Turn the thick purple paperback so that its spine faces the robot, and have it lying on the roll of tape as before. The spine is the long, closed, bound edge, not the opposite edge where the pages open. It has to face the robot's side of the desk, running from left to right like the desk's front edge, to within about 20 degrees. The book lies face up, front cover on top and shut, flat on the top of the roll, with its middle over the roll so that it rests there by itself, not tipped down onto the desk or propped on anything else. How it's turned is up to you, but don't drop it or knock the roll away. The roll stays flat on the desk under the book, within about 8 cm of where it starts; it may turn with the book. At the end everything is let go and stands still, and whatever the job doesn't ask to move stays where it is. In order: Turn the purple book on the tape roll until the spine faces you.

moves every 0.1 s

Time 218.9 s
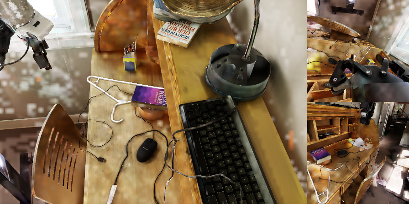C551 R408670433504598519472483594083e291580390

R511505498501503499495
R521510496502505497495
R534516494503509496488
R543521492504511495491
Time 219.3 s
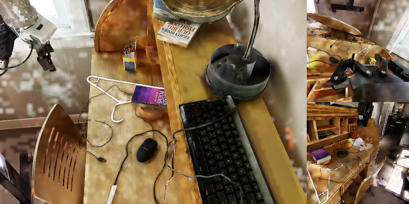C551 R413672432508598519475483595072e294580391

R542521493505511496494
R544521493505512496492
R546520494506512495492
R546517495506511495492
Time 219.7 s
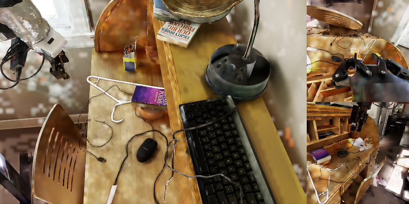C551 R424680430515596522484480597061e302580393

R547518494506511495490
R549519494506511495491
R547519493506509495494
R549521493506509495492
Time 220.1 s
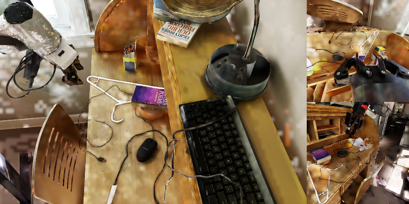C551 R435686428521594525494475597051e311581396

R550522492506509495492
R549521492505509495493
R550522492505509494491
R551522492506509494491
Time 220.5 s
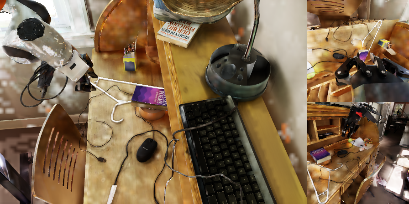C551 R447693425528592528503470595040e322584399

R549522492506508494491
R550523492506508494490
R551524492506508494492
R550524493506508494494
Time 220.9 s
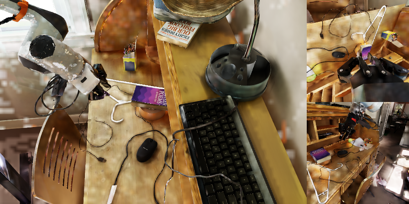C551 R458700423534589530510464593026e332589401

R551525494507508494492
R552526494507508494491
R552525494507508494494
R552526493507508494492
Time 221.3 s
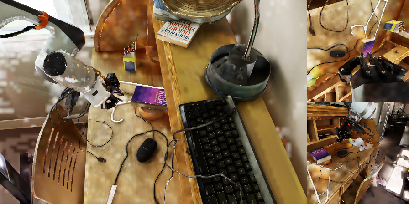C551 R470708421540585533517458589016e343595402

R552526493507508494491
R550525494507508494494
R541518495505506495500
R537515496504505495492
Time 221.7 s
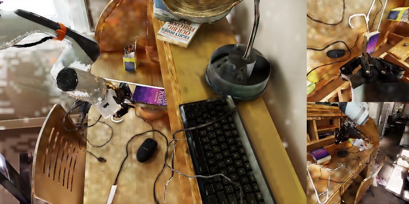C551 R480715418545582535522452585008e353603402

R533512497504505495492
R530510498504504495494
R527509498504504495500
R524507497503503496500
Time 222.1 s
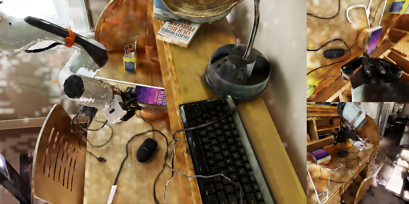C551 R486719418548580536524449582001e357608401

R522505497502503496500
R520504498502503496500
R518503498502503496500
R517504498502502496500
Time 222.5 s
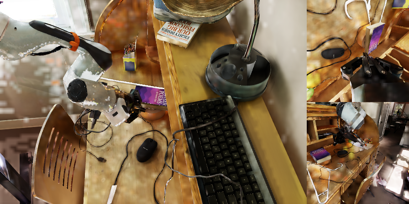C551 R489721417550579536526447581001e360611401

R517504498502502497500
R514502498501502497500
R512500498501501497500
R510498499501501497500
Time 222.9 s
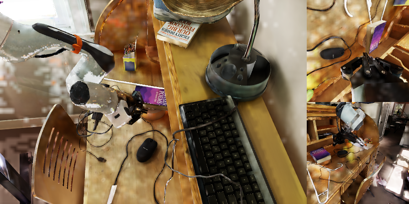C551 R491723417550578536526446580001e361613400

R509497499501501497500
R508497499
R508498499
R506499499
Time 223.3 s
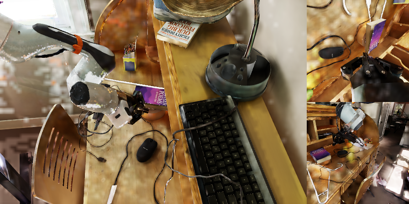C551 R492722417552577536526445580001e362613400

R504500499
R502500500
hold
hold
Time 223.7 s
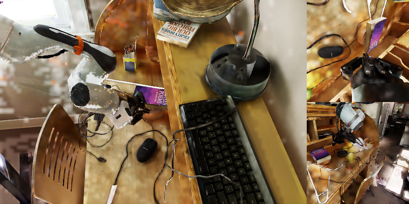C551 R493722417553577536525445580001e362614399

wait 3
R510509505
R521518511
R524521513
R529528516
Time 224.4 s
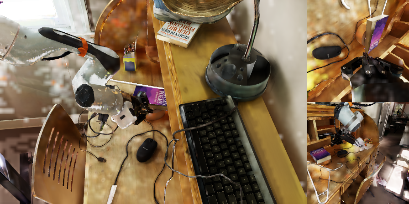C551 R497725419553576537524444579001e365619400

R533531518
R531527515
R529527515
R527528515
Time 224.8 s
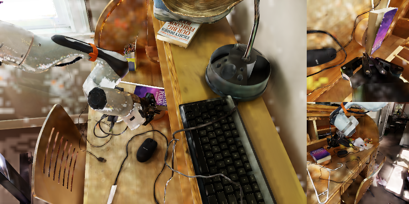C551 R504733424553576538524443579001e370629402

R523523515
R519519516
R514512515
R511506515
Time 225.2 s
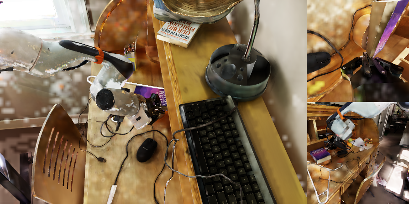C551 R509738428554575538524443579001e373637405

R509503515
R507501517498500502500
R506501519498500502500
R506502520498500502500
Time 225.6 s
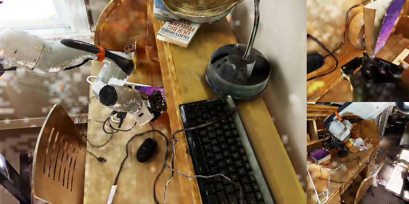C551 R511738432554575538524443579001e374640407

R504503516498500502500
R504503514498500502500
R503503513497500503500
R503503512497501503500
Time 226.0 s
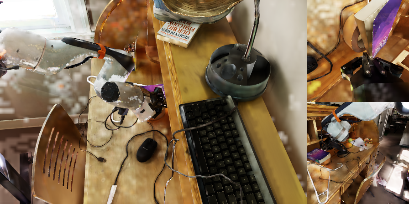C551 R512738436554575538524443579001e374642409

R502503511498500503500
R501503512498500502500
R501504511498500502500
R502503511498500502500
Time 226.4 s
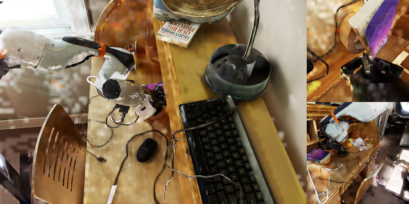C551 R513738438554575538524443579001e374643410

R501503510498500502500
R501503508497500503500
R500503506497500503500
R500503504497500503500
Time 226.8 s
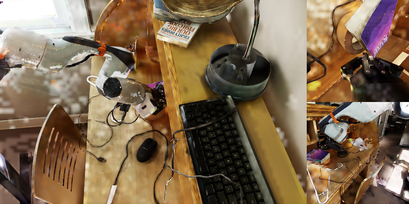C551 R513738440554575538524443579001e374644411

R499503504498500502500
R499503503498500502500
R499503503498500502500
R499503503
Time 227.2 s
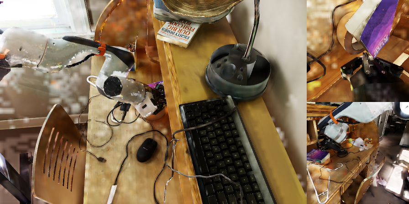C551 R513738440554576537524445580001e374644411

R499502503
R499501502
hold
hold
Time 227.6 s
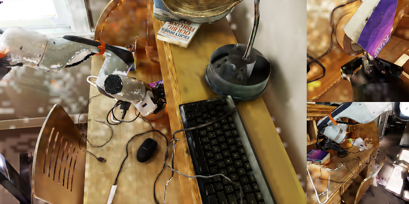C551 R513739441553577536525445580001e374645412

hold
hold
hold
hold
R495494495502504503500
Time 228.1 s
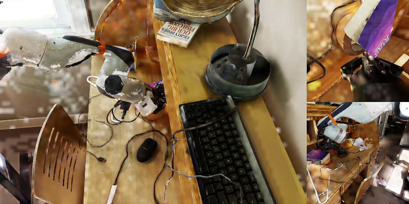C551 R513739441553577536526445580001e374645412

R491489490504508505500
R483481485506514508500
R475473482507518511500
R467470483508520513500
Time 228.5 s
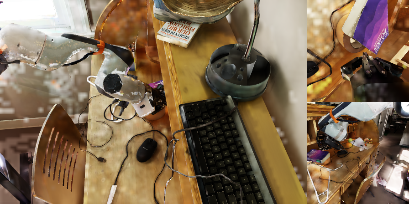C551 R513735437553578534539443572001e372641413

R462468486509522513500
R458470489509523514514
R456473491509524514509
R456477495509524514519
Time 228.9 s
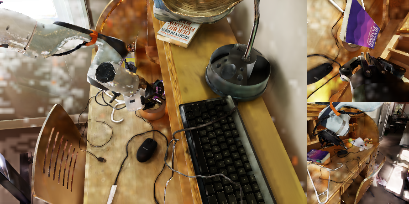C551 R507727434551581529561442554013e368630416

R456479497508524513510
R457482500508524513523
R458483503508524512513
R460485506508524512525
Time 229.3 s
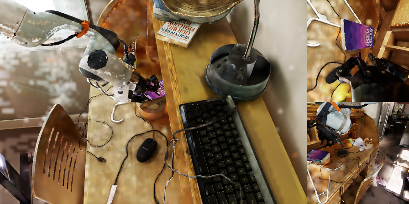C551 R499721435548584524578446532033e362622421

R461487508508525512517
R463489511508525511526
R464491513508525511520
R466493517508525510524
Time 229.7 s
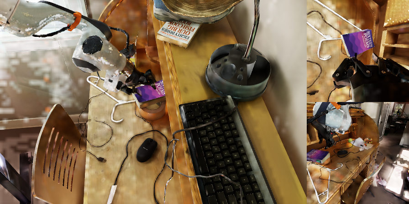C551 R493718440546587519588453507061e356618428

R468495518507526510514
R471497521507526509522
R474499523507526509514
R478503523507525508506
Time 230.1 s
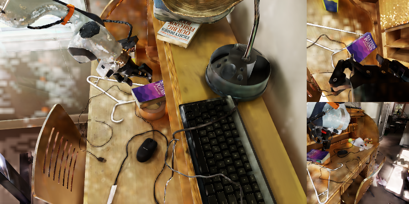C551 R487717449542590514590461481083e351617435

R483506520506523507500
R487508515504519505500
R491509512503516504500
R495508510502513503500
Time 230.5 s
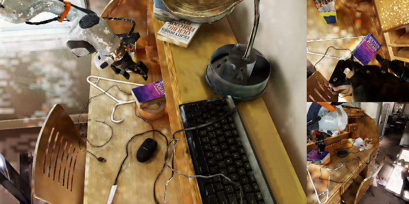C551 R483718455540591511586467462083e348619441

R497506509502510502500
R499505508501508502500
R499504507501507502500
R499504507501507502500
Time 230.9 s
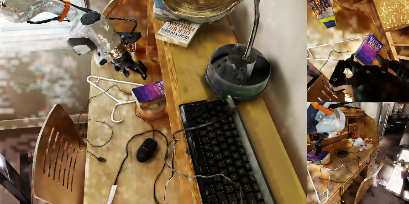C551 R483719458539592509583469454083e347621443

R499504508502507501500
R499503506501505501500
R500503503501503501500
R500502501
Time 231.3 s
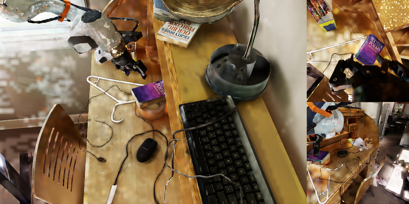C551 R482720460538592508581470450083e347622445

hold
hold
hold
hold
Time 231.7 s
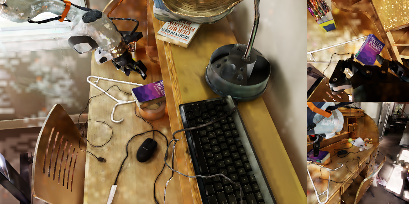C551 R482720460538592508581471449083e347623445

R510511500
R521521500
R525524500
R528533501500499500500
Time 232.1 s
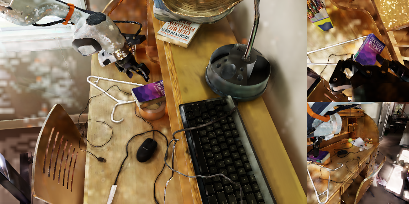C551 R486724459538592506581470450083e350627445

R528539503
R521537504501496500500
R514533505501495500500
R509525504501494500500
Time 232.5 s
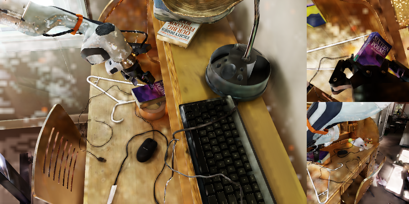C551 R490736458536593505582471451083e356636443

R506518505501492500500
R503514504500490500500
R499513502500489500500
R497512500499488500500
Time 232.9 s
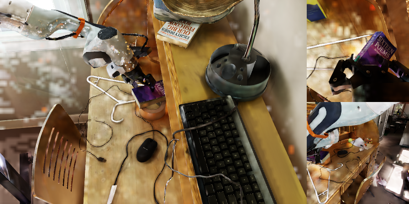C551 R490739458535594506586470458083e357639443

R494514499498487501500
R494514496496483502500
R493514493495479503500
R493514490493477504500
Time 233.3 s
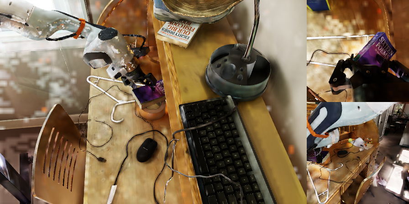C551 R491739457534594505591469472083e358638442

R492514488492476504500
R492514486491475504500
R492514485491475504500
R493514485490475504500
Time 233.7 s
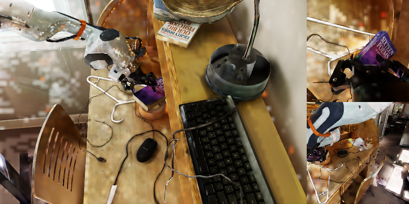C551 R491740454532595502595468496083e359638440

R493513484490475503500
R494513485490475502500
R495512485490475502500
R496512485491475501500
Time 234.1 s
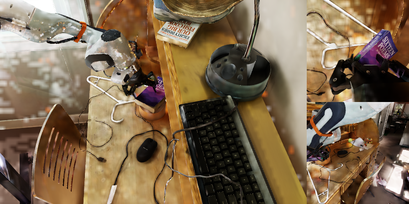C551 R492740450532595499593469521083e360638438

R497512485491475500500
R498512486491475498500
R499512486491475497500
R499512486491475496500
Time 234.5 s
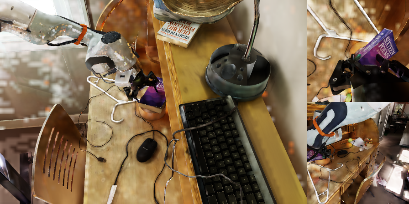C551 R494739447535594497585470544083e361637436

R499512487492474496500
R499512487493474496500
R498511488493474496500
R498511488493474496500
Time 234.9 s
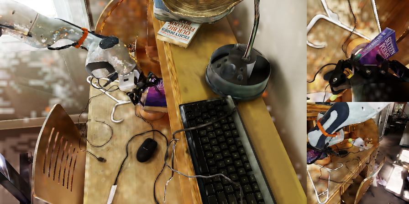C551 R497739444541591499570469564083e363636433

R498511489494474495500
R498511490494476496500
R497511491495477496500
R496511492496481497500
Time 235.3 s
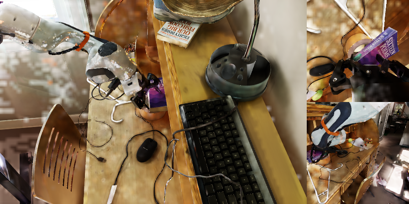C551 R500739442545589504554469579083e365636428

R494512493496483498500
R492507494497489499500
R490502496498493500500
R488498497498497501500
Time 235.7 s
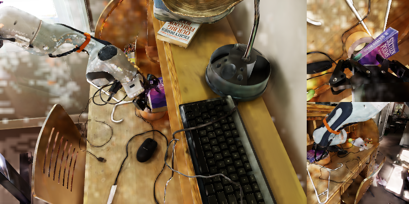C551 R501739442546589507547469583083e367635425

R487494498499500501500
R485484497
R484474497
R479462498
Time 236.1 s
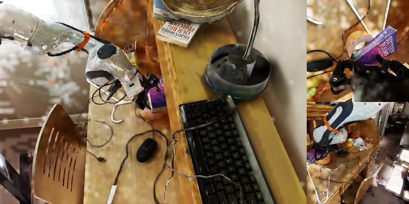C551 R501736441546588506547469583083e366633425

R473453499
R462450498
R453450497
R444457496
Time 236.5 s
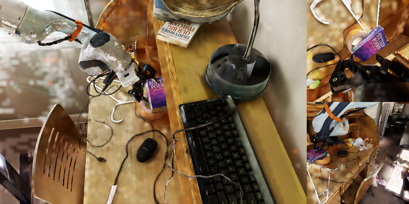C551 R497722441547588506547469583083e360622425

R438463495499499503500
R447476495
R459486496
R472494497
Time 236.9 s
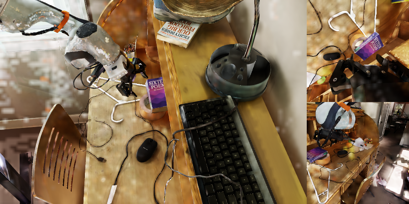C551 R487715440545589506548471583083e353611425

R481498497
R486498498
R489498499
R491499499
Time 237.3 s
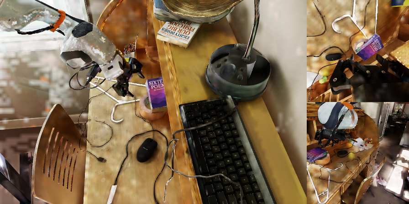C551 R483715440545589506547471583083e351609424

R495500499
R498500499
hold
R502501499
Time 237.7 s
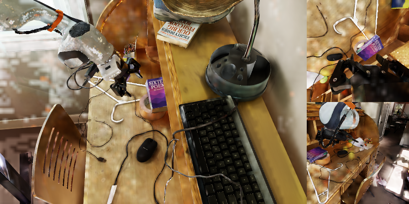C551 R482715440545589505547471583083e350608424

R503501500
R502501500
R502501500
R502501500
R502501500
R502501500
R502501500
R504501508495498499500
R505502515491496499500
R508504528484494498500
R512508539479494498500
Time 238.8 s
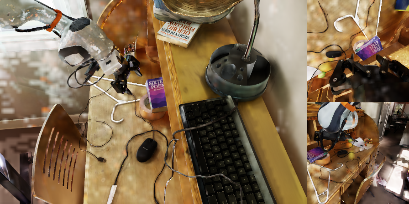C551 R482714443546589499542479589083e348610429

R517513544476494497500
R523516545474493497500
R529519540473493497500
R533521535473493496500
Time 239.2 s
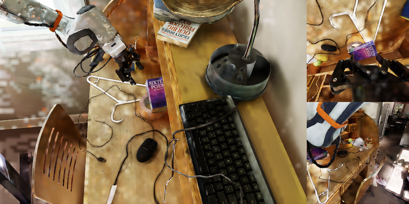C551 R485718457549585482532501595083e347621442

R537523529472494496500
R539525526472494495500
R540527521472493495500
R540530518472493495500
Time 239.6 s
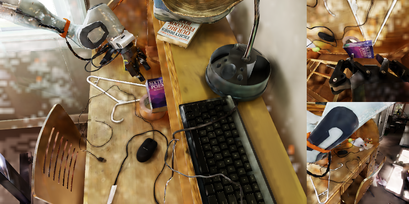C551 R493724463554576465524526594083e351638449

R539533511480495496500
R540536505488498497500
R535533496495500498500
R530528489498501498500
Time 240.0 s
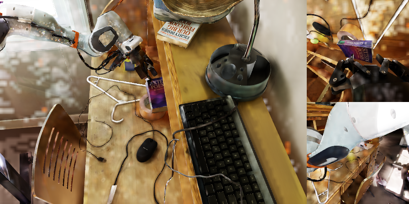C551 R502733464558570457520538590083e357656447

R520518488
R511511489
R504505490
R500503488
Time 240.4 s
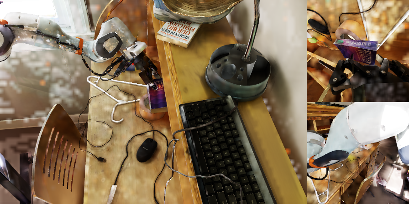C551 R506736460558569457521539590083e361661443

R499503484
R498503479
R496503478
R495502480
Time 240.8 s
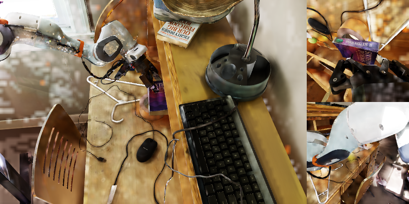C551 R507736456559568457521538590083e361660443

R494501486
R493501490
R491498500
R488497507
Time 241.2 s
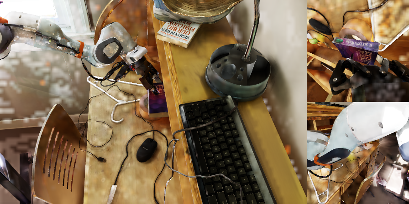C551 R507736454559568457522538590083e360658444

R483484507
R477472503
R465460498
R454455494
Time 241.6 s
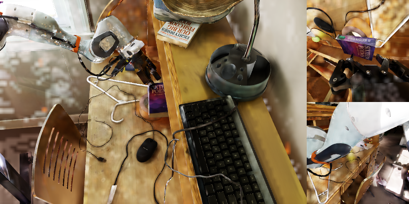C551 R504728457560567457522538590083e356651448

R443459492500502503500
R435467490501501504500
R446482491501501505500
R460495492502501504500
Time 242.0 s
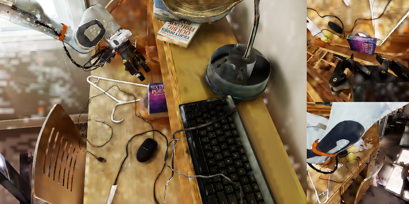C551 R492716456560567456522539589083e345637454

R475502493502501504500
R486504493
R492503495
R494501498
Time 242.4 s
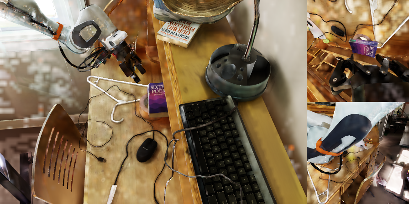C551 R488717454558568456523539589083e342633455

R495500501
R496500503
R497500503
R498501502
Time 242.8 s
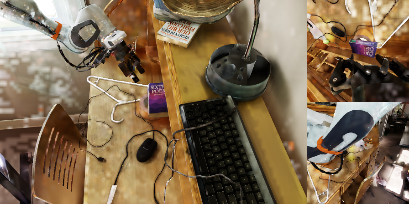C551 R487717454558569456522538590083e342632455

hold
hold
hold
hold
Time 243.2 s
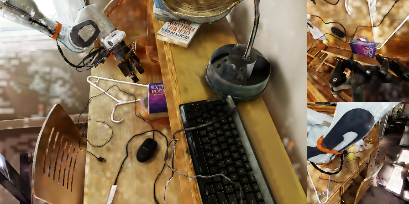C551 R486717454557569457522538590083e342631454

hold
hold
hold
hold
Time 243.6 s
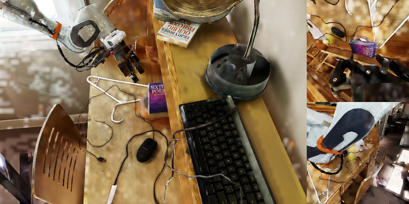C551 R486717454557569457522538590083e342631454

hold
hold
hold
hold
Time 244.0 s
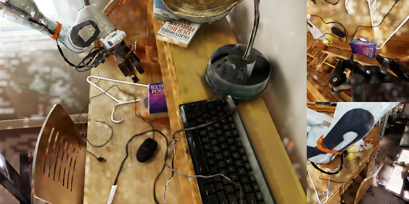C551 R486717454557569457522538590083e342631454

done
